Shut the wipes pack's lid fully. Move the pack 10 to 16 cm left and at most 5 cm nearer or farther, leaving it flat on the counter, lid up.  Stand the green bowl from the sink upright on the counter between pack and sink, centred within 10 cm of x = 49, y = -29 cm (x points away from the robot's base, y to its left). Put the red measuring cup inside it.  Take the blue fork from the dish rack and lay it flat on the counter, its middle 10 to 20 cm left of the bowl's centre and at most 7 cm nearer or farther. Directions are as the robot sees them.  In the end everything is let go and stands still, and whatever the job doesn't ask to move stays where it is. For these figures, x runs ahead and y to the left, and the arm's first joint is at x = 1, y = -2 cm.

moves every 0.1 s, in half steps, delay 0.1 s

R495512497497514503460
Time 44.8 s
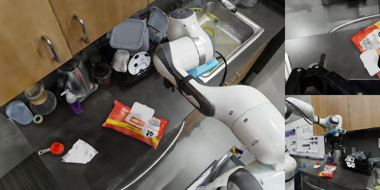C564 R538721368512598482416501446088e575651269

R492524492495528503460
R487538489491542506460
R485546487490550509460
R483548488490554511460
R483548490490554511460
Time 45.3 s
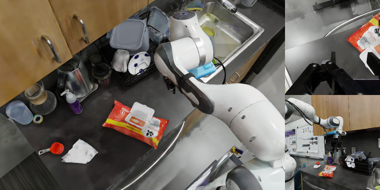C564 R537726366507597476407498462054e574651270

R483544490492556510460
R481544490492556510460
R481542490492556510469
R481542488490558509478
R483542488490558509487
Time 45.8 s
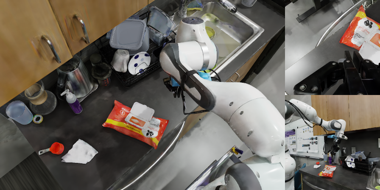C564 R534735364492595469400491498003e574651271

R483542488490558509500
R483542490492558510500
R483542488492558510500
R482540486492558510500
R484538483492556510500
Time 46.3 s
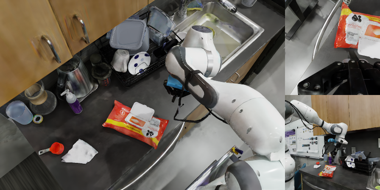C564 R531744362478592468406488532000e575651271

R483536481492558510500
R485534479492558510500
R485534479492558510500
R485534481492558510500
R486534483492558510500
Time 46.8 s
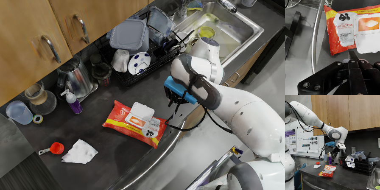C564 R528752360464589472422488562000e576651269

R486534485492558510500
R487536487492558510500
R488536491490558511500
R486536493490558509500
R487536497490558509500
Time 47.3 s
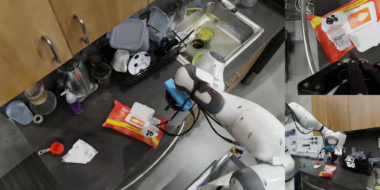C564 R525760359451585481448489585000e577651266

R488534501492558508500
R488534503492558508500
R487534505492558508500
R487532505490558509500
R490520502493542506500
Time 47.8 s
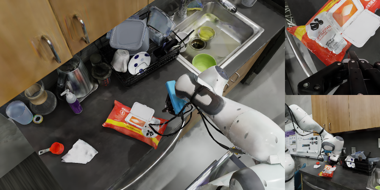C564 R523768361443582494480493598000e576651266

R490518502493538506500
R489516505495536505500
R489518507495534505500
R490514502495526503500
R491514504495524503500
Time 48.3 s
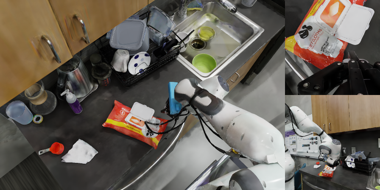C564 R522772362440580503500496600000e576651266

R491514506495524503500
R489518507495526503500
R491520506494526501500
R491518504494522501500
R493512504496516501500
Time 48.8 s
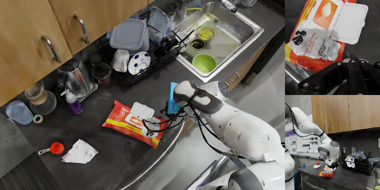C564 R521774363439579508511499599000e576651267

R494506501498510500500
R496502501498508500500
R496500501500506500500
hold
hold
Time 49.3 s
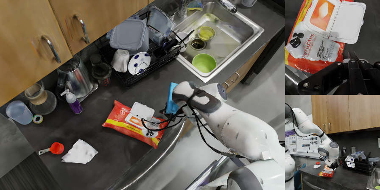C564 R520776363439579510515500599000e575651268

hold
hold
hold
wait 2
R499522502
R497546507
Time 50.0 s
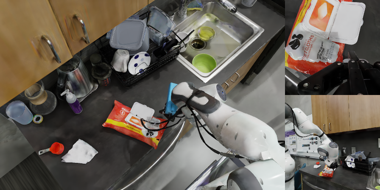C564 R520776363439579511518500598000e574651269

R494572512
R493590516500498498500
R479578523
R462556531
R453514536501494498500
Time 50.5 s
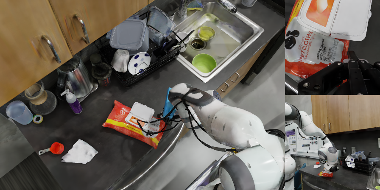C564 R517787363439579511520502598000e570651276

R450484532503494497500
R457460518
R464444506
R465438490502488491500
R462436476502480483500
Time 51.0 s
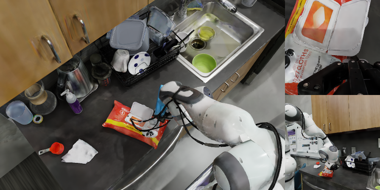C564 R509782365440580510517501598000e568651278

R457444465501472477500
R453452458501468471500
R450466454499466469500
R450476452499466469500
R466486467497474478500
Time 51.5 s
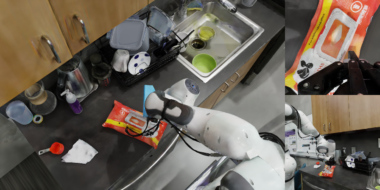C564 R499774358454589502499497600000e570651270

R471498472495476481500
R474506475493478481500
R479508482494482483500
R485520489493486487500
R493528496493490489500
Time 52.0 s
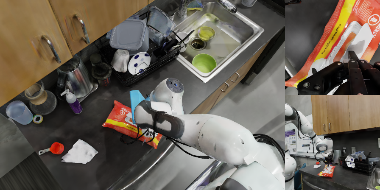C564 R494774353462593499488497599000e568651269

R498534500494492491500
R499528502494494493500
R500530502494494493500
R500534500495494495500
R500538500495494495500
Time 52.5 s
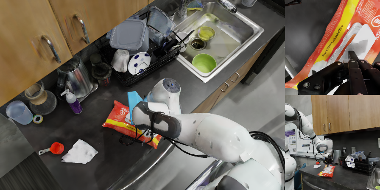C564 R493776353464593498487498599000e567651271

R500542498495494495500
R499542496495494495500
R499538494495494495500
R499534494495494495500
R499530494495494497500
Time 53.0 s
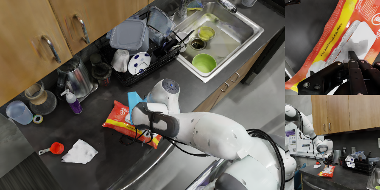C564 R493778353465594498487498599000e566651273

R499526496495494497500
R499524496495494497500
R500516500496494499500
R501516498496494499500
R501516498496496499500
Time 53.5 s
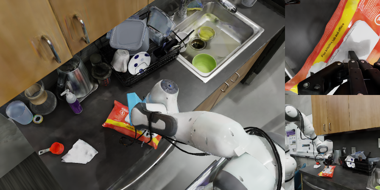C564 R493779353465594497487498599000e565651274

R501516498496496499500
R501520498496496499500
R501524498496496499500
R501524498496496499500
R501524498
R501524498496496499500
R501524498496496499500
R503524495
R503524495
R503524495
R503524495
R503502497498488492500
R506478501499480488500
R517456504502468483500
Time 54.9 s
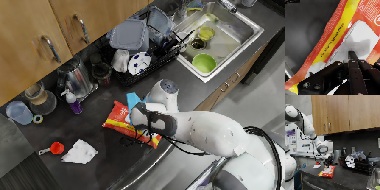C564 R493779353467594496482498598000e565651274

R529434512505462478500
R558440519507462478540
R584456524509464477540
R604476523510464479540
R614490523510462479540
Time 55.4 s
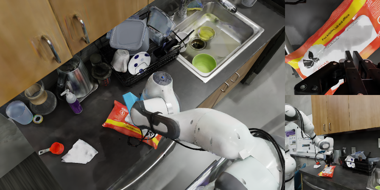C564 R500774356480598495460497592019e566651272

R618498520508462480540
R619500515508462480540
R618504513508462480540
R616506512510462479540
R602524507508466482535
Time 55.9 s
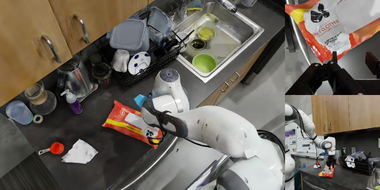C564 R518777361493600497440498580062e568651272

R587542504507472484526
R560534502506480490518
R540542503504486493509
R526546504503492495500
R522548507503494495500
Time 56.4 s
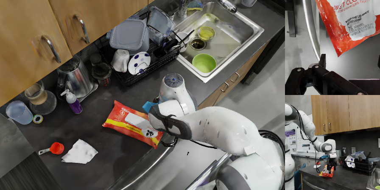C564 R526784360498600499432500573089e568651273

R520540508503494497500
R518534508503496497500
R516526508
R516522507
R516518507
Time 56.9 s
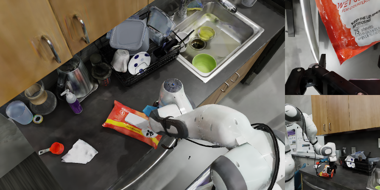C564 R526792360499600499431500573089e565651279

R516518507
R514516507
R514516507
R514512507
R514508507
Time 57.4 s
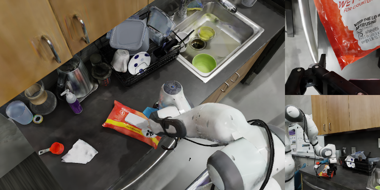C564 R526795360499600499431500573089e564652281

R514502507
R514498507
R514496507
R514494507
R514494505
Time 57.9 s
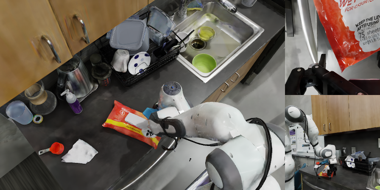C564 R527796360499600499430500572089e564652283

R511496504
R509496502
R504496501
R502496500
R501496498
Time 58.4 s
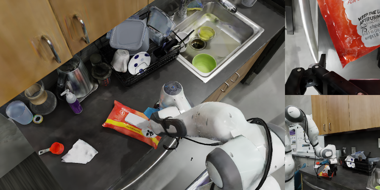C564 R528796361500600500430500572089e564652282

R501496498
R501496498
hold
hold
hold
hold
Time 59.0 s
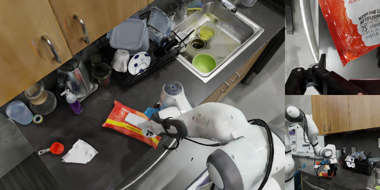C564 R528795361500600500430500572089e564652282

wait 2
R484500500498490500500
R467500501498482500500
R453500501498480500500
R443502501498480500500
R434502491498488499500
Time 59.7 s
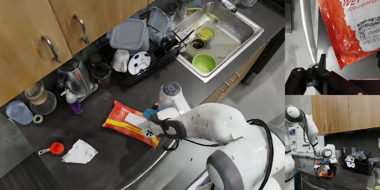C564 R524795360499600501426499567089e564652281

R432506481498494499500
R429508469
R425510462496504499500
R422510455496506499500
R418510449496508499500
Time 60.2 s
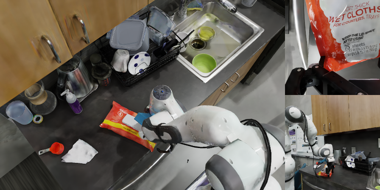C564 R514794355499600502424498565089e562652280

R418510447496508499500
R420510449496508499500
R439510461496506499500
R443510466496506499500
R446510470496506499500
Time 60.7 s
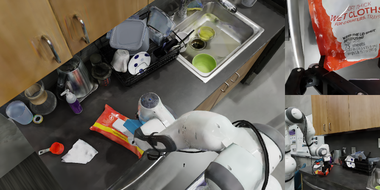C564 R504794348499600502427498568089e560652279

R446510470496506499500
R451510475496504499500
R452510478496504499500
R455510482496504499500
R457512481496502499500
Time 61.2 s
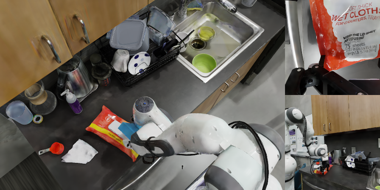C564 R500794344499600502429498570089e560652279

R457512481
R457512481496502499500
R455512482496502499500
R458512485495502497500
R462512488495502497500
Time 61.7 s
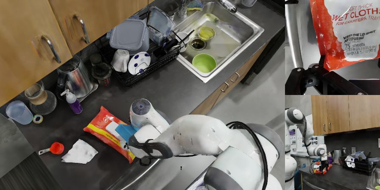C564 R497794342499600502429498571089e559652278

R469512491493502497500
R473512492493502497500
R473512492494500499500
R473512492
R475512491
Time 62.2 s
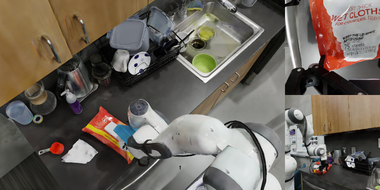C564 R495794342500600502429498571089e558652279

R482510492
R488508494
R497506495
R499504496
R501500496
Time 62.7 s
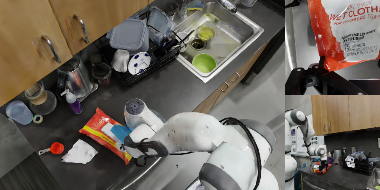C564 R492796341500600500429500571089e556653282

R501498496
R501496496
R501496498
R504496499
R504496499
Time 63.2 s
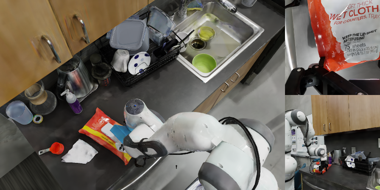C564 R492796341500600499430500571089e556653282

R504496501
R504496501
R504496501
R504496501
R504496501
R504496501
R504496501
R504496501
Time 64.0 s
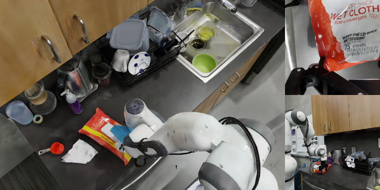C564 R492796341500600499429500571089e556653282

R504496501
R504498501
hold
hold
hold
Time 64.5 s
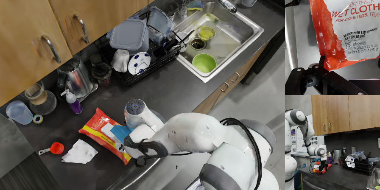C564 R492795341500600500429500571089e557653281

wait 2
R522494513
R541486527
R563476541
R575468550
R578462554502494500460
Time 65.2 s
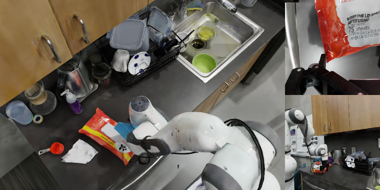C564 R499793345499600500429499571089e559652280

R574460554502490500460
R570460555502484500460
R567460558504480499468
R564460561504476501477
R564458563504476501486
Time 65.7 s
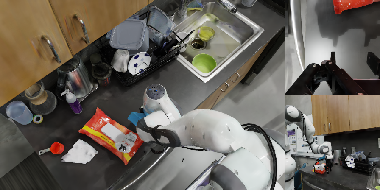C564 R512787356498600502423497563049e564651276

R563458567504474499500
R562458570504474499500
R560462574504474499500
R563466576504474499500
R564472580504474499500
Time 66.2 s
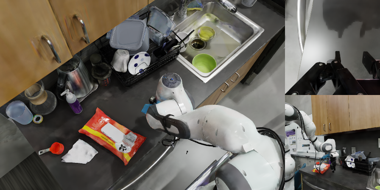C564 R523780368495600506414493550044e568651274

R564476580504474499500
R564482581502474500500
R563488584502474500500
R562496588501474498500
R560504591501474498500
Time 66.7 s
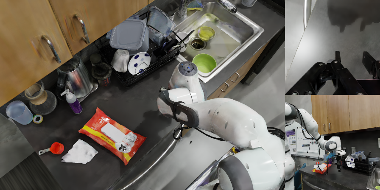C564 R536775380492599509407489534044e570651277

R561510593500474498500
R561514595500474498500
R564516596500474498500
R564518596501474498500
R564518598501474498500
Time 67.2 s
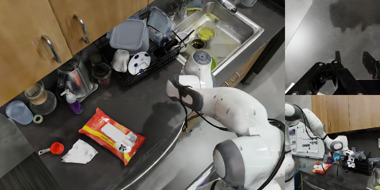C564 R547775394489599511402487517044e569652285

R564518598501474498500
R564518598501474498500
R564518598501474498500
R566518598500474498500
R566518598500472498500
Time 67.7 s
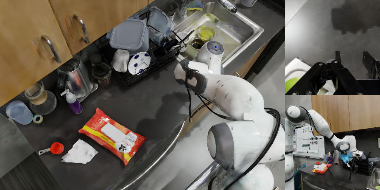C564 R558775407486598512401486501044e568655295

R566520599500472500500
R566520599502472500500
R566522599502474500500
R566524599501474498500
R566524598501474498500
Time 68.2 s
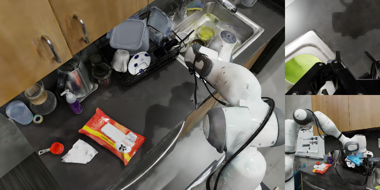C564 R569776421482598513403484483044e568660306

R566524598500472500500
R564524598500472500500
R564526600500474500500
R565528602502474500500
R564532600502474501500
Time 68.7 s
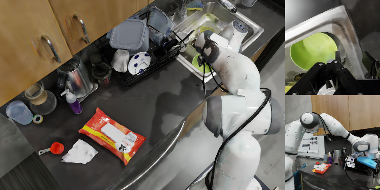C564 R581776435479597512407485467044e571668318

R564536598502474501500
R566538598500474502500
R568544597500474502500
R566546596502474501500
R548544575500480500500
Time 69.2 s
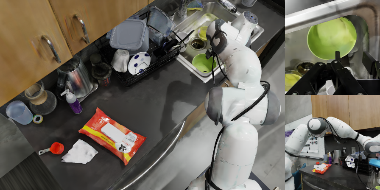C564 R592778449476596512414484451044e576679329

R545546568500482500500
R539542563500484500500
R538540559500486500500
R534538550500488500500
R533536544500490500500
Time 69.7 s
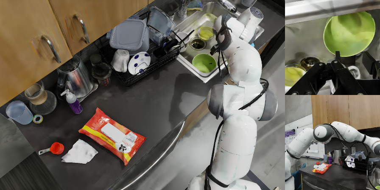C564 R599782457474596511420485442044e581690337

R528536539500492500500
R526532533498494500500
R523532529498494500500
R523532528
R522532526498494500500
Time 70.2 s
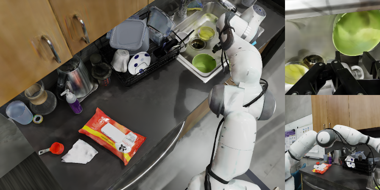C564 R602783461473596510423485439044e585698341

R522532526
R522532522
R518530516
R515530511
R510528508
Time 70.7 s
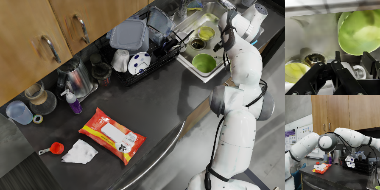C564 R604784464472595510424484437044e587704343

R510526506
R509524504
R512520506
R510514506
R507504504
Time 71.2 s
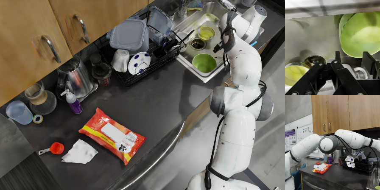C564 R604788464471595509424483437044e588707344

R502498501
R500494500
R500494498
R499496496
R499500496
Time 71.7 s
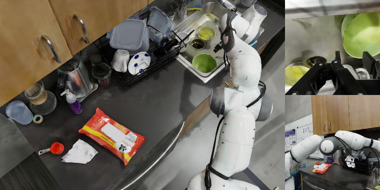C564 R605787465473596509424484437044e588709344

R499500496
R499500496
R499500496
R499500496
R499500496
R499500496
R499500496
R499500496
R499500496
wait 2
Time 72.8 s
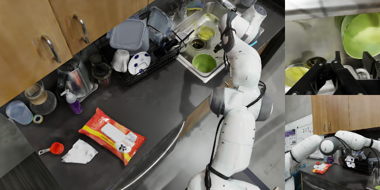C564 R605788465472596509424484437044e588708344

R498496499
R498496500
hold
hold
hold
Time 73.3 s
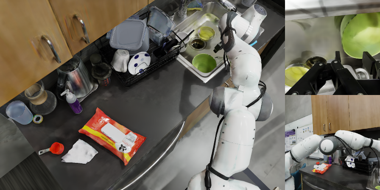C564 R605787464472596509424484437044e588708344

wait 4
R500524500
R500548498499502502500
R500572498499506504500
R498588500499508504500
R494592508499508506500
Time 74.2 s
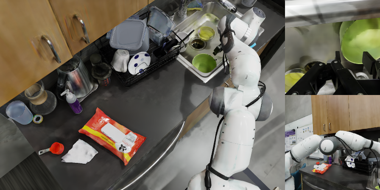C564 R605794462472596507423482439044e588709344

R488588511499506506500
R485576516502506508500
R485566522503506505500
R483558524505506505500
R482554527505504505500
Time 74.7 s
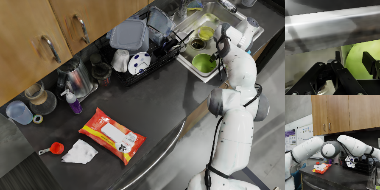C564 R603808461472596505422480440044e588714346

R486538526505504505500
R490524527505504505500
R496512528507504504460
R498506527507504504460
R498506525507504504460
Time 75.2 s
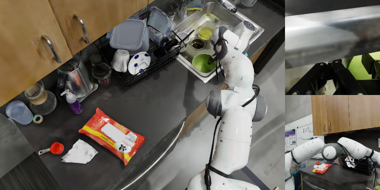C564 R601812461472596505422480440032e587717347

R497506523505504505467
R499504521505504503476
R500502518505502503485
R505500513504500501492
R508506506502500500494
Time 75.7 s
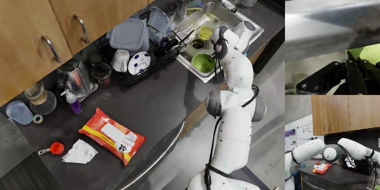C564 R600812464469595508422479441006e588719347

R507510503500500500494
R504510501500498498494
R504510499
R504510499
R503510497
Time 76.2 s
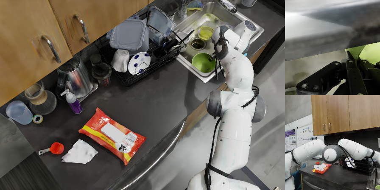C564 R601812464469595508422479441005e588720347

R503510497
R504484499
R504460499
R504432499
R503410497
R504392489
R504380483494500499495
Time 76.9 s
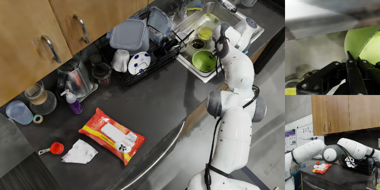C564 R601805467469594511422481441005e588718346

R504378474492500500495
R503380469492498500495
R503384460490498500495
R502386456490498500495
R501392452488498501495
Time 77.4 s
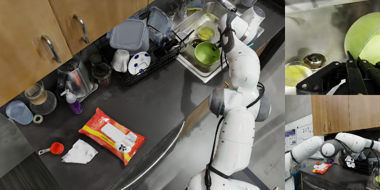C564 R601786467467594510422479441005e589711345

R501396451488498501495
R500424457489498498495
R502450465491500498495
R501470469491500498495
R501482469491498498495
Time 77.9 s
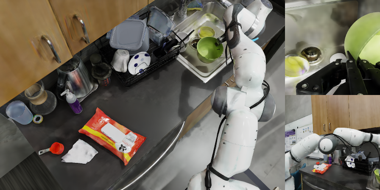C564 R601775464465593509422476441005e589706343

R501484471491498498495
R502484473493498497495
R501482477493500497495
R500484482
R499488486
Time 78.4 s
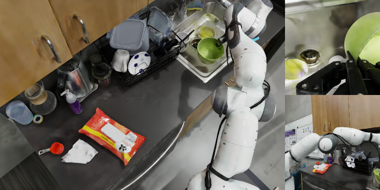C564 R601774462466594506423475442005e589705343

R498496490
R497502497
R498506499
R497506503
R499504504
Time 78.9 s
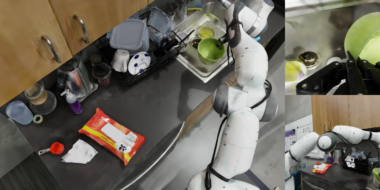C564 R601773460466594504422474442005e589702342

R499500506
R502500508
R504500507
R504500507
R504500507
R503500505
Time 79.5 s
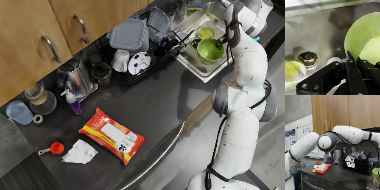C564 R600773460466594504422474442005e589702342

R503500503
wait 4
R486500483
R472500461
R456500436
R445496412
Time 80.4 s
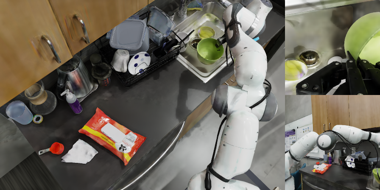C564 R599774460467594506421476443005e587697340

R439492395
R435492388
R434492384
R432494384
R428496387
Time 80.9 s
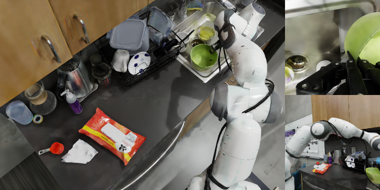C564 R588773447467594505421476443005e580681330

R427496392
R426496396
R427496398
R427496400
R426494404
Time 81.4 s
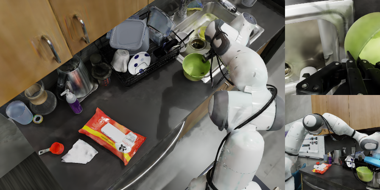C564 R578773434468595504422476442005e575670320

R444494427
R447496432
R451500442
R455504449
R462512462
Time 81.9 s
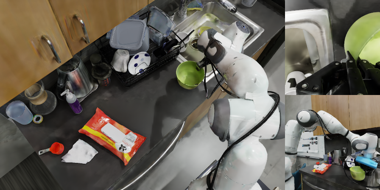C564 R569773422468595504423476441005e573663311

R471518472501504504495
R477522479501504506495
R480516486501504506495
R481514490503502505495
R483512496
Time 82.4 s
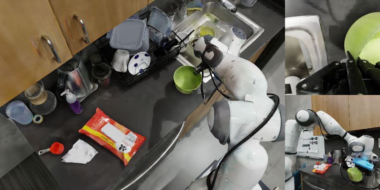C564 R567777418468595504422476442005e572662309

R483514496
R483518498
R485520497
R485518499
R486514501
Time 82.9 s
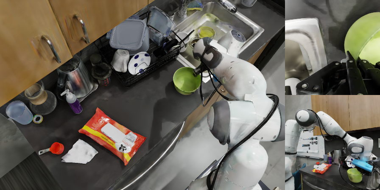C564 R567779418468595505422477442005e572662310

R484510502
R484506504
R484506504
R488506503
R494506501
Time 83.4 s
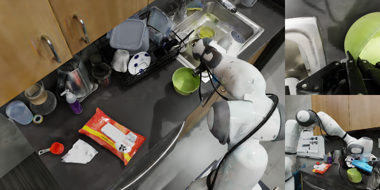C564 R565780418467594505423476442005e572662310

R498506500
R500506500
R502506500
R502506500
R502506500
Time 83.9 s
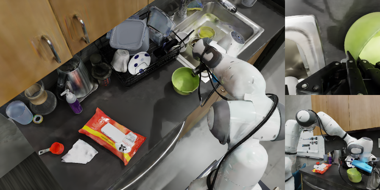C564 R565780418466594506423476441005e572662310

R500506500
R500506500
R500504500498500499534
R500504500498500499534
R500504500498500499534
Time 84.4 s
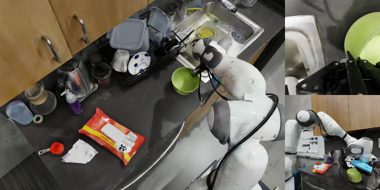C564 R565781418466594505423475441015e572662310

R502498500500500500524
R506464501500500500516
R510434500502500500507
R509408496
R509388486
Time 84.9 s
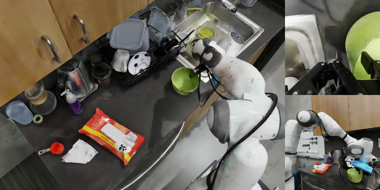C564 R565778419466594507423476441039e572662309

R487398464495496497500
R467416446495492495500
R443444433494490493500
R427468425494488493500
R421482418494488493500
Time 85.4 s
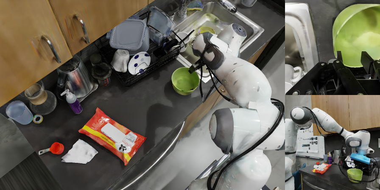C564 R558766415467594506427478436039e571658301

R423486417496488493500
R428484420500488490500
R430482422502490489500
R431482424502490489500
R431482424502490489500
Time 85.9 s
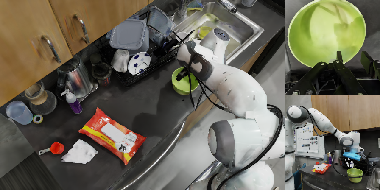C564 R542765403469595501433479429039e568655293

R433484425502490489500
R434486427502490491500
R434486429502490491500
R434486429502490491500
R435488431504490489500
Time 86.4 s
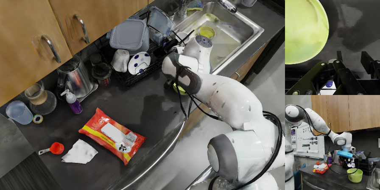C564 R526765392472596499440482422039e566653286

R435488431504490489500
R435490431504490491500
R435490433504490491500
R437490435504490491500
R438492436504490491500
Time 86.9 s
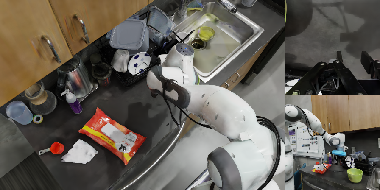C564 R511765381476597498448485416039e564652281

R436492437504490491500
R436492437504490491500
R436494439504490491500
R436494439504490491500
R437494441504490491500
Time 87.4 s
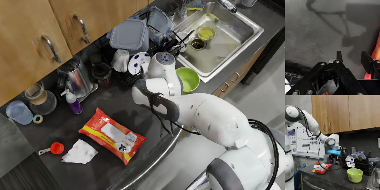C564 R497765371479598497455487412039e563652278

R437494441504490491500
R435494443504490491500
R436496445504490491500
R432496446504490491500
R430498449504490491500
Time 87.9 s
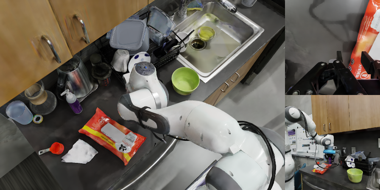C564 R483766360482598496464490407039e561652276

R427498453504490491500
R424500456504490491500
R421500459504490491500
R419500459502490491500
R417500460502490491500
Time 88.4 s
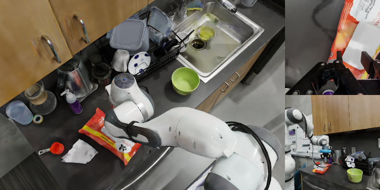C564 R468767347487599497474493404039e557652277

R417500460502490491500
R417502460502490491500
R417502462502490491500
R416502464500490490500
R414502467500490490500
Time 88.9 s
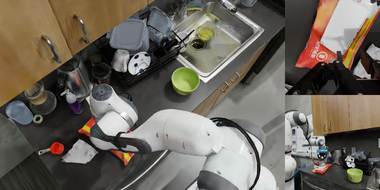C564 R452768338489599498483496401039e551654282

R413504469499490488500
R413504471501490487500
R410506476501490487500
R409506478501490487500
R408508483501490487500
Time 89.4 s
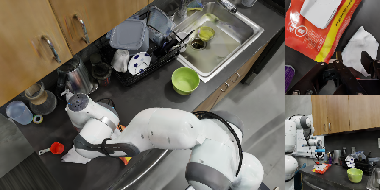C564 R436769330493600498494497400039e543659289

R406508485501492487500
R405510489501492487500
R404512492503492487500
R404512496503490487500
R403514498503490487500
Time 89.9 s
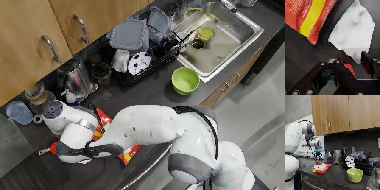C564 R420771325496600497503498400039e532666295

R402514502503492487500
R402514504505492486500
R429510511506496488500
R435510513506498490500
R444506515506498490500
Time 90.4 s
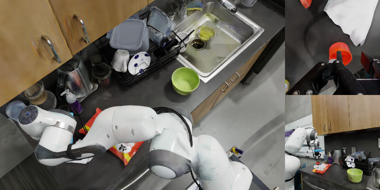C564 R403775321500600497512497401039e518678300

R448502514508498490500
R458500514508498490500
R464502515508498490500
R471500515508498490500
R475500516506498492500
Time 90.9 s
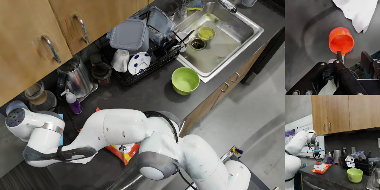C564 R394776320502600497514497401039e510687300

R479498517506498492500
R483498516506498492500
R485498516508498492500
R485498516508496492500
R489496515508498492500
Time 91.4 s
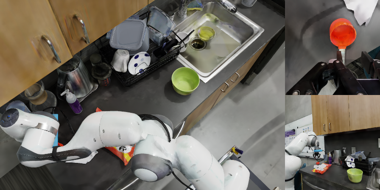C564 R390777320502600497516497401039e506692299

R493496516508498492500
R500494516508500492500
R504494518508500492500
R506492517508500492500
R508492519509500494500
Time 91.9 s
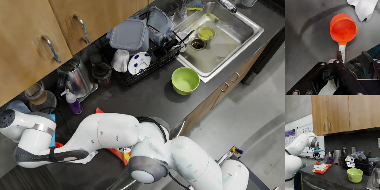C564 R388777320503600497517497401039e504695299

R508492517509500494500
R507494513507500494500
R504496507
R501498504
hold
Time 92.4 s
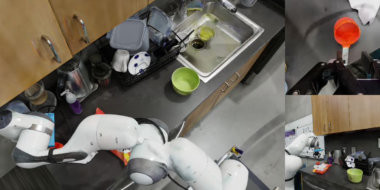C564 R389776322506600501517500401039e503695298

hold
hold
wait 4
R495522497500496498500
R486544495500492498500
R483560496501490496500
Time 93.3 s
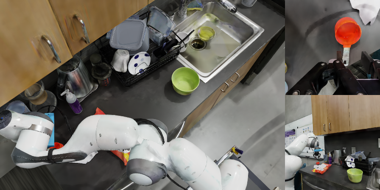C564 R389778322506600501518500402039e502698297

R481570496501490496500
R483566498500494498500
R485558499
R488550503
R487544505
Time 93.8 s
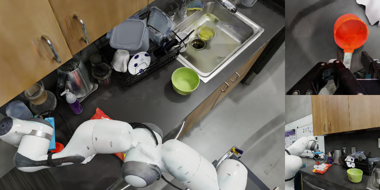C564 R388790321510600500521498402039e499704297

R486530503
R486518503503498505500
R486508501503498505460
R486502501503498505460
R488500501501498504463
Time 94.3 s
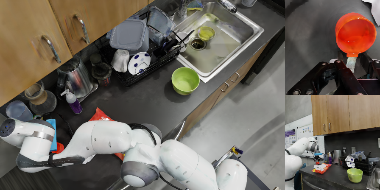C564 R388794321510600501521499402027e498707297

R488500503501498504472
R492502502501498504481
R494502501500498502485
R498502500500500502485
R500502498500500500485
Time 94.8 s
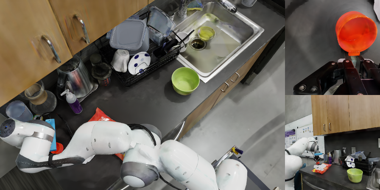C564 R386794321508600502522500402014e498707297

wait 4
R501482498
R501464498
R506442499
R510422500
R524410496
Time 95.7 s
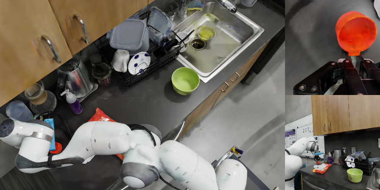C564 R385790322506600503522501402014e499705297

R536404494
R545410490
R552418486495500495490
R550442486495500495490
R546464487492500494490
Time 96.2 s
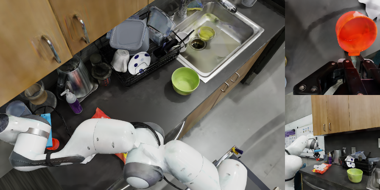C564 R387776322505600504522503402014e501699296

R540480487492500494490
R534488486492500494490
R529488485493500496490
R527486485493500496490
R524484488495500497490
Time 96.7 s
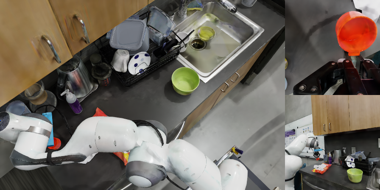C564 R389776322506600503522502402014e503696296

R519486493
R511492495
R505500497
R500504498
R496506501
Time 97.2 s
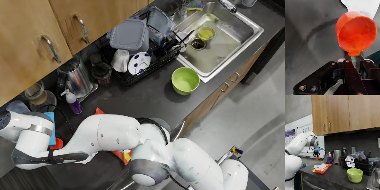C564 R392773320508600501522500402014e505692297

R494504501
R493502504
R493502504
R493502504
R492502502
R492502502
R492502502
R492502502
R492502502
R492502502
R494502501
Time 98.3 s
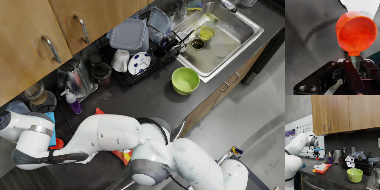C564 R392774320508600501522500402014e505692297

R494502501
R496502501
hold
hold
hold
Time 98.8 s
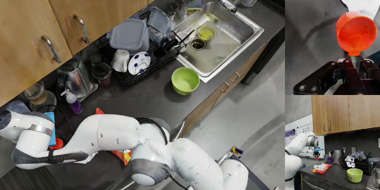C564 R392774321507600501522500402014e505693297

hold
hold
hold
hold
hold
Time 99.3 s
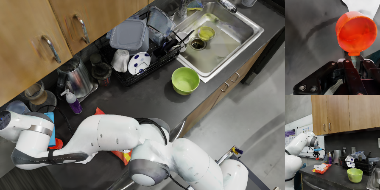C564 R392774320507600501522500402014e506692297

hold
R526496506500500502490
R550492511499500504490
R579488514497500507490
R608480514497500507490
R627474507496498507490
R638472503498496509490
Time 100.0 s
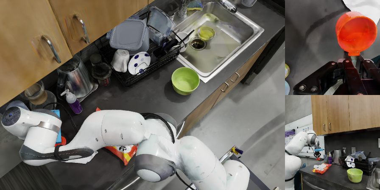C564 R397773325502600500520500402014e513684299

R644476499498496509490
R645480497500496508490
R646482499500496508490
R644484499500498508490
R641484504500498508490
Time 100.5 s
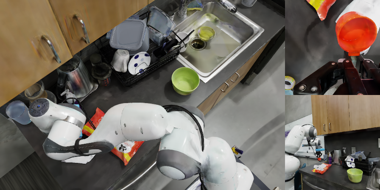C564 R415769328495600498521499402014e529668297

R639484506500498508490
R634484510500496510490
R632486512500496510490
R629488515500498510490
R627488517502498510490
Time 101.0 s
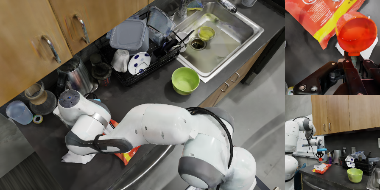C564 R434766333489599495521498402014e543659290

R622490523502498510490
R621490527503498512490
R618490532503498512490
R617492536503498512490
R613492537502498510490
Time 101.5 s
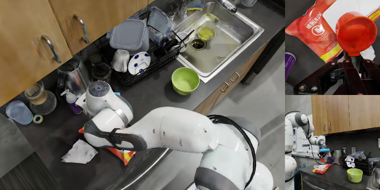C564 R450764340481598494521498402014e552654282

R610494538502498510490
R606494539502498510490
R602494540502498510490
R600496540501498512490
R598496541501498512490
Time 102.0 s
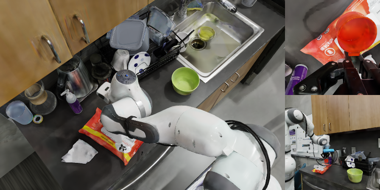C564 R466762351475597493521499402014e559652277

R597496539500498510490
R597496537500498510490
R596496533498498511490
R596494531496498511490
R595494529496496509490
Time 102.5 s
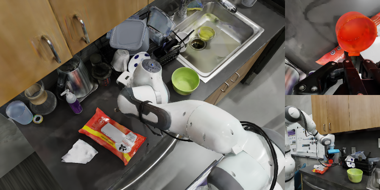C564 R481761363468594494520500402014e562651276

R593492528496496511490
R591492528496496511490
R586492527494496512490
R585490529494496512490
R582488532495496514490
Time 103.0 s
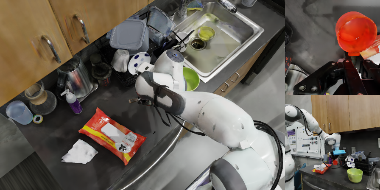C564 R498761373462592493520501402014e565651278

R579488537495496514490
R577490539495496514490
R574492542495496514490
R572496545493496514490
R570496545493496514490
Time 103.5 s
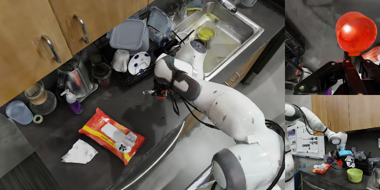C564 R512758381457590492520501402014e567652280

R571498547493494514490
R569498550493494514490
R569496550493494514490
R570496551493496514490
R570496551495496515490
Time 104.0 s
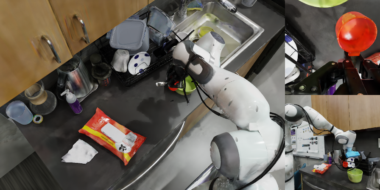C564 R528757392450586490520500402014e568653289

R570496551495496515490
R570496551495496515490
R568502552493496516490
R566510552493496516490
R551538543495494514490
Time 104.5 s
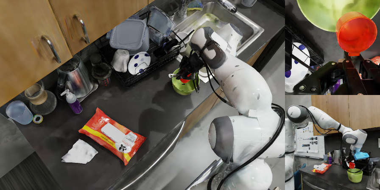C564 R542756403445583489520500402014e569657299

R538562532496494511490
R518580516496494509490
R503582505496496507490
R498566500497498507490
R499554502
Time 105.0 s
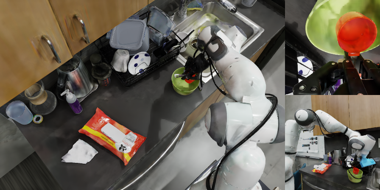C564 R547769406442580486522498402014e570662309

R499544502
R498536500
R498526500
R498524499
R497522497
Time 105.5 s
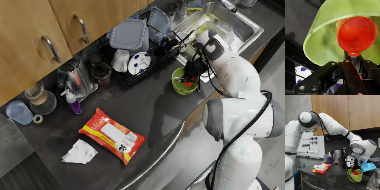C564 R547776407442580485522498402014e569664313

R495522497
R495522497
R495524495
R495522495
R495516495
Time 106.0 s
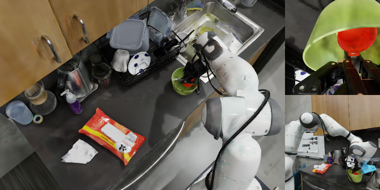C564 R548779407442580486522498402014e569665314

R495512495
R495506495
R495504495
R495504495
R495504495
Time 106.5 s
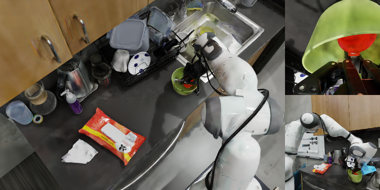C564 R547780407442580486522498402014e569665315

R496504493
R500504492
R500502492
R501500494
R499496496
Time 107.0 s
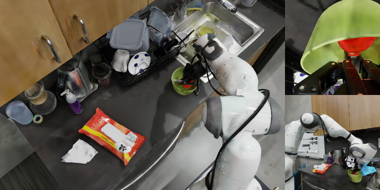C564 R547781407441579486522499402014e569665315

R500496498
R498494499
R500494498
R500494498
R500496498
R500496498
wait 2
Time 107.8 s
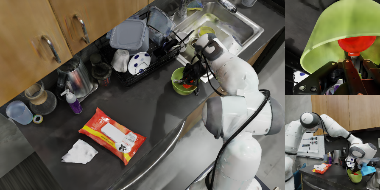C564 R547780407441579486522500402014e569665315

hold
hold
hold
R500500500500500500515
R500500500500500500515
R500500500500500500515
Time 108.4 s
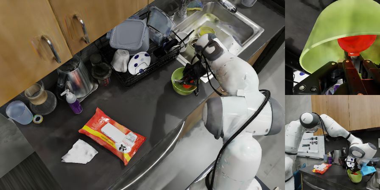C564 R547780407440579486522500402021e569665314

R500500500500500500508
R506476501
R511452502
R515426505500504498500
R519408504497508495500
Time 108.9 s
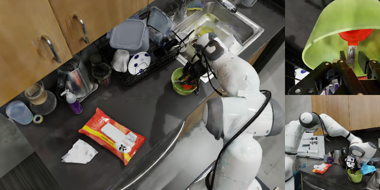C564 R547777407440579488521501402029e569664313

R513404503491522490500
R505410503489534486500
R497422503488542482500
R490436502489546478500
R488444501489548478500
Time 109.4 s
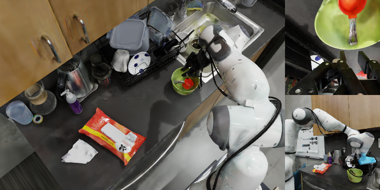C564 R547759411443582498501498400029e570658303

R488448501489550478500
R490448502491552478500
R493448504491552478500
R491446504491552478500
R489446505491552478500
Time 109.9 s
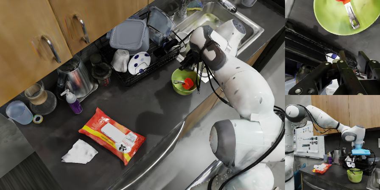C564 R544748413455589509469494405029e569654292

R487446513491552478500
R485444522493552477500
R483446541493550479500
R479444558493550479500
R477448577493544481500
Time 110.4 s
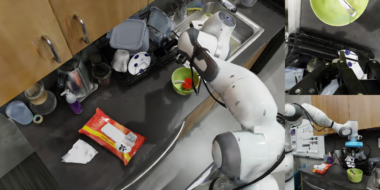C564 R540737415470594517441496420029e569653287

R478456591494538483500
R477474602492532485500
R478492608491528486500
R485506586489520488500
R486524579491514490500
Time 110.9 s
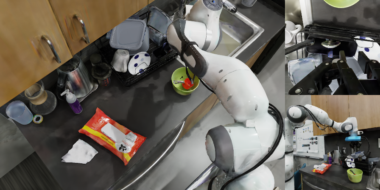C564 R534729428478595522426499433029e565655294

R490534570491508490500
R490536564491506490500
R494530553492506492500
R494528546494504491500
R495526540494504493500
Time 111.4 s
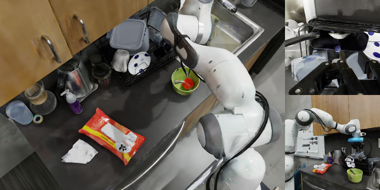C564 R532733436480596521424499435029e562659303

R496524534494502493500
R495524532494502493500
R497524530494502493500
R497524530494502493500
R497524530494502493500
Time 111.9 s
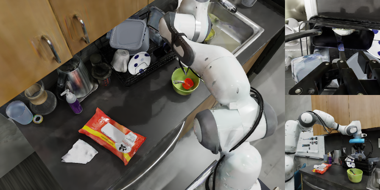C564 R531736440481596521424499435029e561661307

R498520527495502495500
R499516523495504495500
R500514518495504495500
R500512516495502495500
R501510514495502495500
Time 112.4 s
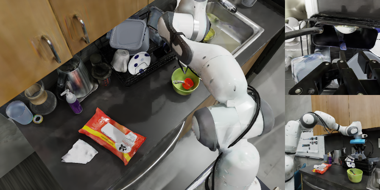C564 R530737442481596521424499435029e560663310

R501512512495502495500
R503510512497502495500
R503506512
R504502507
hold
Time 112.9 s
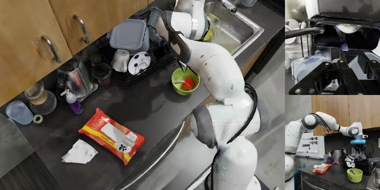C564 R530739444483597519423500436029e559664312

R502496500
R501496496
R501498496
R501500496
R501500496
R501500496
R501500496
R501500496
R501500496
R501500496
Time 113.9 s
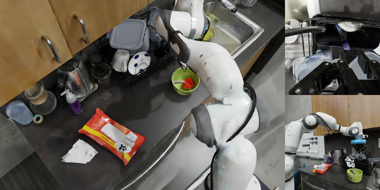C564 R530739444484597519423500436029e559664312

R501500496
R501500496
R501500496
R501500496
R501500496
R499498496
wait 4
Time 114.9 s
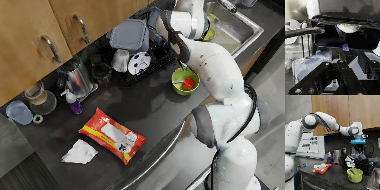C564 R530738443484597519423500436029e559664312

hold
R492520510500502500500
R486538518500504500500
R479556525500506500500
R478568536502508501500
R480566536502508501500
R483560533502506501500
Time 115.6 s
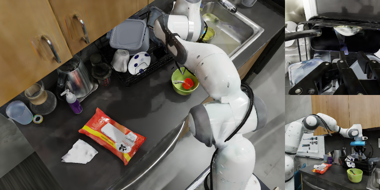C564 R528746444485597519422500438029e558666314

R488550527
R489544523
R490532521
R490520519
R490512517503502503471
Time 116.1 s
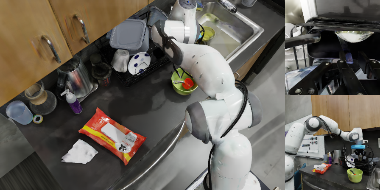C564 R528753446486597519421500438029e557668317

R492508516503502503471
R491506514503502503473
R491508514501502504482
R491508512501502504486
R491506512501502504486
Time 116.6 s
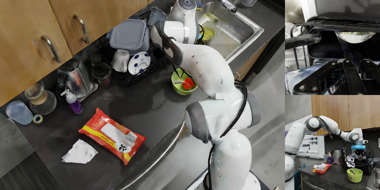C564 R527753446486597519421501439014e557668317

R493506512501500504486
R492508510
R494508508
R496508507
R495508505
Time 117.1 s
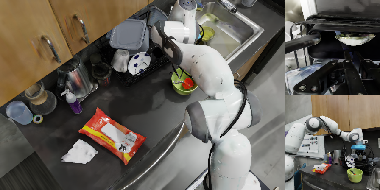C564 R527753447485597520420500439014e557668317

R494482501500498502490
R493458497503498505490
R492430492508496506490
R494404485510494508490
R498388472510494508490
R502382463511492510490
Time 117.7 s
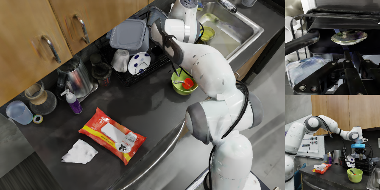C564 R525744448481595525420500440014e558666314

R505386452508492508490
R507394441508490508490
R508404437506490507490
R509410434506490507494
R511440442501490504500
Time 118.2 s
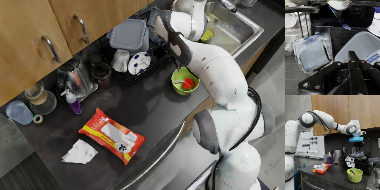C564 R524725445476591532421501439000e560661306

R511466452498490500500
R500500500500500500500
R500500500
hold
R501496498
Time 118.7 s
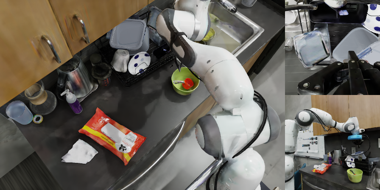C564 R524722443475591533421500439000e561659303

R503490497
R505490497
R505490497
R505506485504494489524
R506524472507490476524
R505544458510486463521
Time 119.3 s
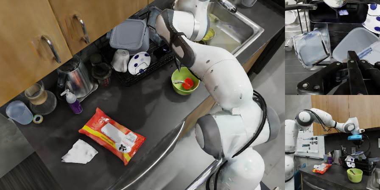C564 R524722443476591534421502439006e561659303

R503558444512484454513
R502560440511484452500
R507558443513482452500
R511550452513482452500
R514546462513482452500
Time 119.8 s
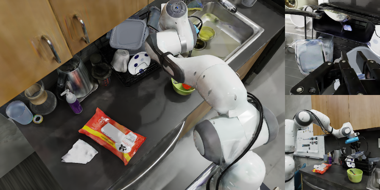C564 R522734438500592540433530432024e559658300

R514528470508488465500
R513524476509488467500
R517518484509490469500
R515518486509490469500
R514516489507492478500
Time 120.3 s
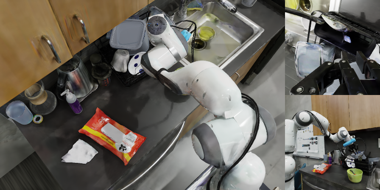C564 R523740435515588545446545429024e558658299

R512516491506492480500
R513516495505492478500
R514516497507492476500
R512520497507494476500
R512516497506496480500
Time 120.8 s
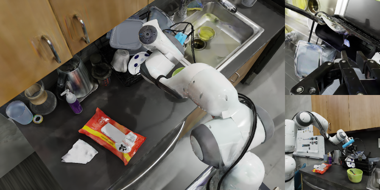C564 R522743435524584549456555429024e557658299

R514510497503498485500
R518504496502498489500
R519498495502500491500
R519496495503500493500
R518496496503500493500
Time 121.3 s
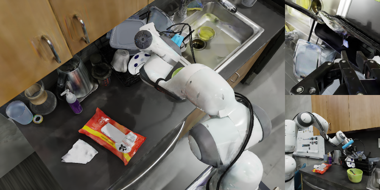C564 R522745435527582551460557429024e556658300

R513498495
R509498494
R506496492
R504496493
R503496493
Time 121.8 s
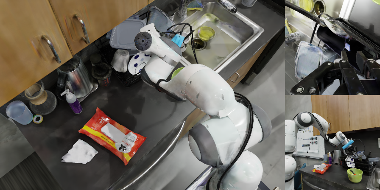C564 R524745435529581551461559429024e556658299

R503496495
R501498498
hold
hold
hold
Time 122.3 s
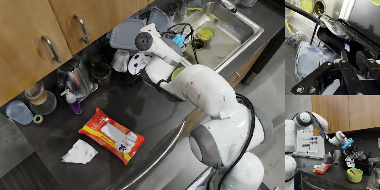C564 R524745434529581551461559429024e556658299

hold
R503518512
R503534522
R505548532
R506556542
R502552545
R501544547
R499534548
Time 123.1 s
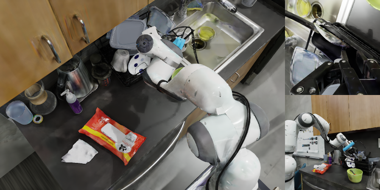C564 R527753435530581550461558428024e555659302

R499530548
R496520544
R494518536
R493518532503498503476
R493518530503498503476
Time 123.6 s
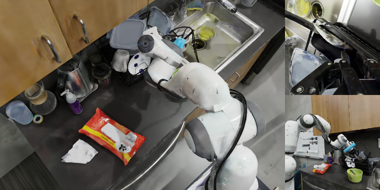C564 R527754438530581550461558429021e554661304

R493518530503498503478
R492512529503498503487
R496510526
R498512517
R498514509
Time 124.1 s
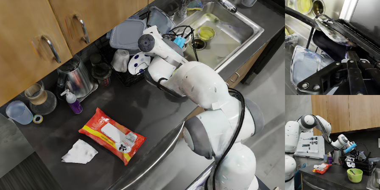C564 R527754441529580552461559430003e553662306

R500516502
R502516500
R501516498
R503516497
R498496492496492493497
R493476487495484487497
R487454480493476481497
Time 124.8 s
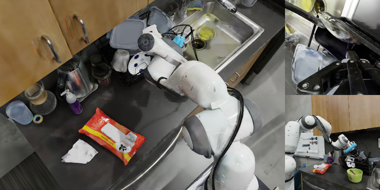C564 R526754442529580553462560429003e553662306

R482432475495472477497
R480410468494468475497
R480398457494468473497
R476388452493468471497
R477384448493468471497
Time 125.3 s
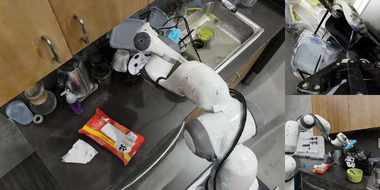C564 R522744441529577556485562423002e554660303

R477390448493470471497
R482398449494470473497
R492428457495480479497
R502454465497488486497
R508474471496494491497
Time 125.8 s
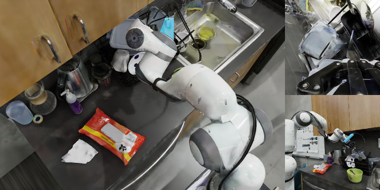C564 R517729437529574560504562422002e556657297

R508484473496496493497
R508486473494496493497
R508486473496498493497
R506486474
R503488477
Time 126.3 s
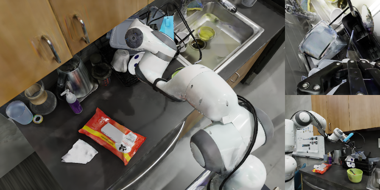C564 R517728436531574560506561421002e556657296

R502494483
R504500491
R503504497
R502504501
R499502504
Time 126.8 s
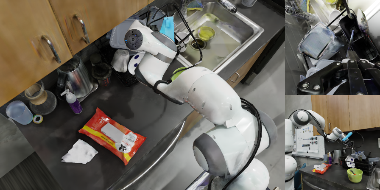C564 R518727433531574559508560420002e557656293

R499500506
R499500506
R499500506
R499500506
R499500506
R499500506
R499500506
R499500506
R499500506
R497500507
R497500505
R495500505
R484500485
R473500463498500500497
R461502439498500499497
R456504416497500495497
R468506397494502491497
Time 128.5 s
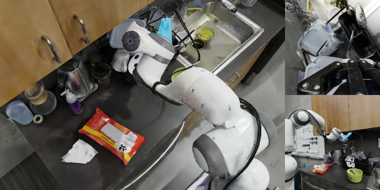C564 R514727431531574560508560421002e557655292

R479508386493502487497
R499514381490502482497
R511518380489502478497
R518524383486502477497
R520526384486502477497
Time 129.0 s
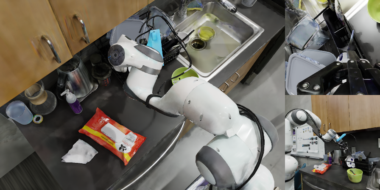C564 R508731413538574555515554417002e557654287

R521532388485500473497
R522536390485500471497
R519548399484500467497
R517556408482500465497
R517566422481498461497
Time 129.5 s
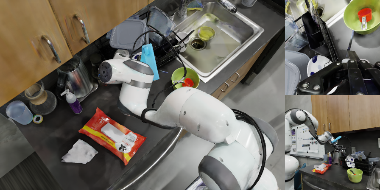C564 R510739397551571548523542412002e556654285

R514574437480498459497
R509584453478498458497
R507588461478498458497
R505586470476498458497
R500582475476498458497
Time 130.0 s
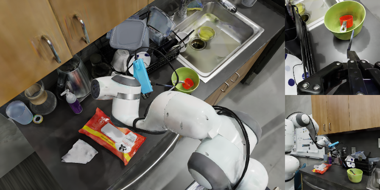C564 R512755388566563541532525409002e548657290

R497578478476498458497
R495578477477498456497
R495576481479498462497
R496574484482498467497
R498568490486500475497
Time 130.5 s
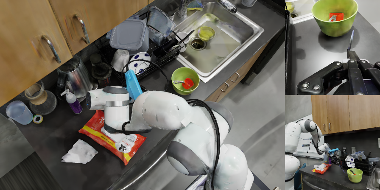C564 R512772384578552535537507407002e536665300

R501560494490500482497
R503554497493500487497
R504544499496502491497
R504532499499502494497
R504528499
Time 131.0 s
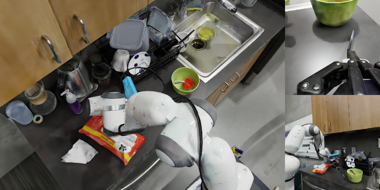C564 R512784384581548533538499407002e529672306

R502526500
R502524500
R501524498
R500524498
R497526497
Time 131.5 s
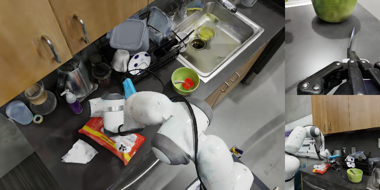C564 R513788384582547533538499407002e528675308

R497526497
R497526495
R497520495
R497514495
R499510494
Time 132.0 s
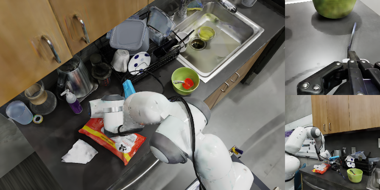C564 R512790384582547533538499407002e527676308

R499510494
R499510494
R499510494
R499510494
R499510494
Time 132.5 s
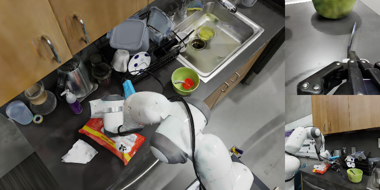C564 R512790384582547533537500407002e526676309

R499510496498500500532
R499510496498500500533
R499508496498500500531
R501498496500502498522
R501490498502502500513
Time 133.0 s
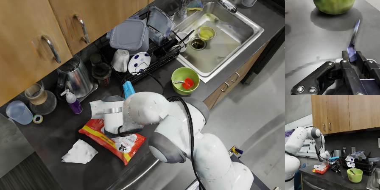C564 R512793384582547533538499407030e526677309

R500488498
R501488498
R501490498
R503490495
R503492495
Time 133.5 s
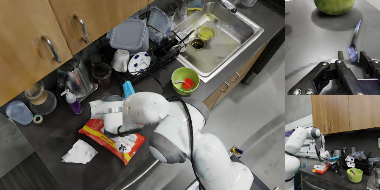C564 R512793384582547533537500407035e526677309

R504492493
R505492495
R503494495
R503496497
R503498497
R497478495
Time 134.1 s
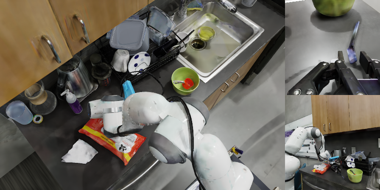C564 R512791384582547533537500407035e526676308

R492456494
R483434490
R477418489
R470414486
R466414487494496499500
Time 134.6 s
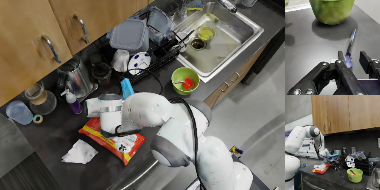C564 R510781382583546533536502407035e528673305

R464422488494496499500
R465428490494498499500
R474454496
R484476500
R491494504
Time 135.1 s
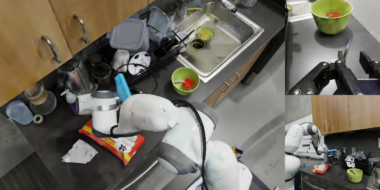C564 R505768380582547533536502407035e530669300

R493502506
R493504506
R493504506
R493504506
R495504505
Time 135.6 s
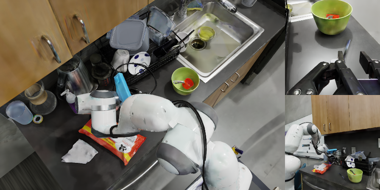C564 R505767380582547533537500407035e530669300

R497506505
R499506504
R499506504
hold
hold
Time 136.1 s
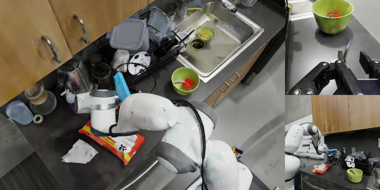C564 R504768381582547532537499407035e530669301

hold
hold
hold
R513520503502498500465
R524542507502498500465
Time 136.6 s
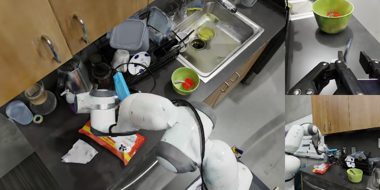C564 R504768381582547532537499407032e529670302

R537566510502498500467
R544584514502498501477
R537568516505498503486
R535562517507496503495
R531554517507496503500
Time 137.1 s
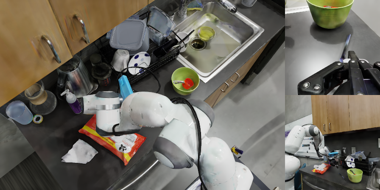C564 R510779381584547529535496406000e528673305

R528552516507494504500
R522540513507494504500
R521536510507494503500
R518532508509496502500
R516528507509496502500
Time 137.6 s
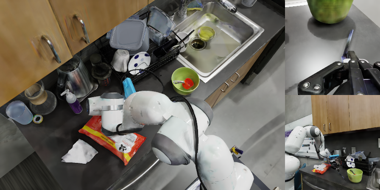C564 R513786382584547529535496406000e528674307

R513526503507494504500
R513524501507494504500
R512520499507494504500
R512520499507494503500
R512522497507494503500
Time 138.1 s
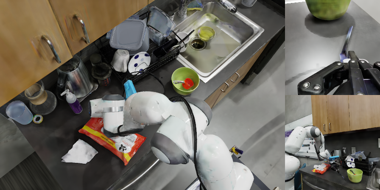C564 R514789381583547529535496406000e527675308

R512520497507496503500
R510518500507496504500
R507512503507494504500
R505510505507494504500
R505508505507494504500
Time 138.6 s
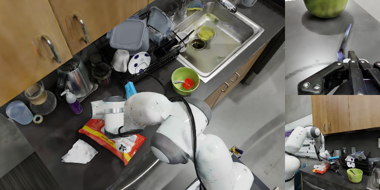C564 R515791380583547529535496406000e527675308

R505506505507494504500
R507504503507496503500
R506498501
R504494499
R500492500
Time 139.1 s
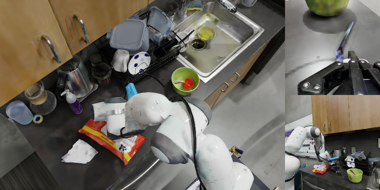C564 R516793381582547532537499407000e527675308

R500492498
R500494498
hold
hold
hold
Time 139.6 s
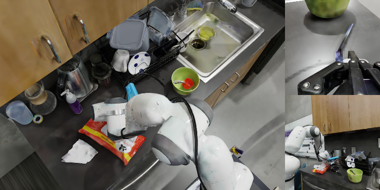C564 R516792381582547533537500407000e528674307

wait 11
R496504507
R493504514
R494500518
R493494522
R493490524
R493486524
R495486524
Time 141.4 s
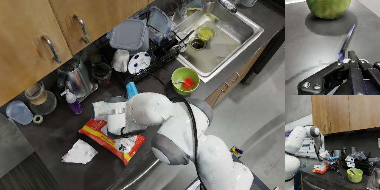C564 R516791383582547533537501407000e528674307

R496486526
R498488527
R499488529
R499492529
R499494531
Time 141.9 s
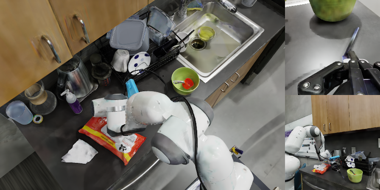C564 R515789385582548533537501407000e528674308

R498498527
R498500527
R499500529
R498500527
R497500521
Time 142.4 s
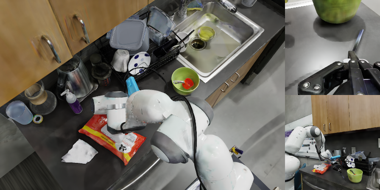C564 R516789389582547533537501407000e528675309

R498500517
R497498513
R497498513
R498498511
R499498506
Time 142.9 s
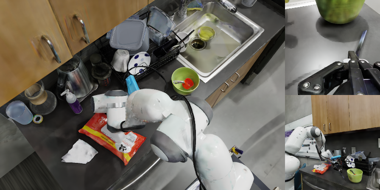C564 R515789390582547533537500407000e528676309

hold
hold
R499498496
R501496496
R501496496
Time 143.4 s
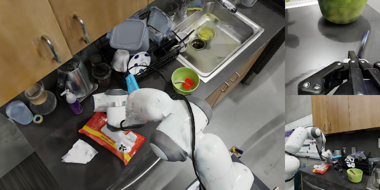C564 R515789391582547533537500407000e527677310

hold
hold
hold
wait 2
R493478497
R488458494
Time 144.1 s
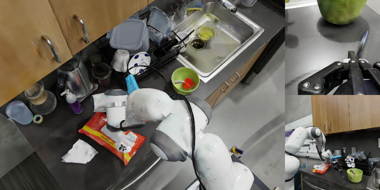C564 R515789391582547532537499407000e528676309

R479436490500500500540
R472422486499500502540
R467416481499500502540
R465416475499500502534
R465422471497502503525
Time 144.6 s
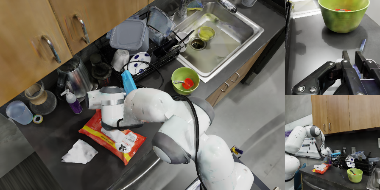C564 R510776391582545534538501407028e529673307

R466430469497502503516
R477454472495502503508
R489476478495502503500
R498494482495502503500
R501502485494504501500
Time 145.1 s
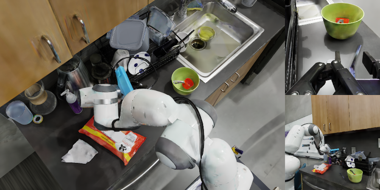C564 R506767389582546535538501408045e530671304

R501502485496504501500
R501500487
R498500492
R499498496
hold
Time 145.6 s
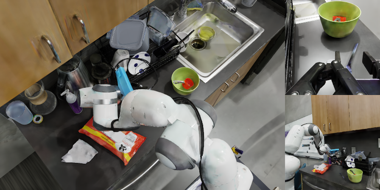C564 R506768387582547532537499407045e530671303

hold
hold
hold
hold
hold
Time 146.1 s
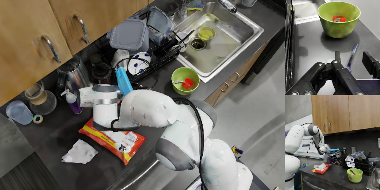C564 R506767387582546532537500407045e530670303

hold
hold
hold
hold
hold
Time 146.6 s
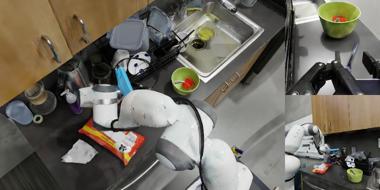C564 R506767387582546532537500407045e530670303

hold
hold
hold
hold
hold
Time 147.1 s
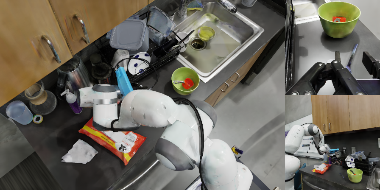C564 R506767387582546532537500407045e530670303

done
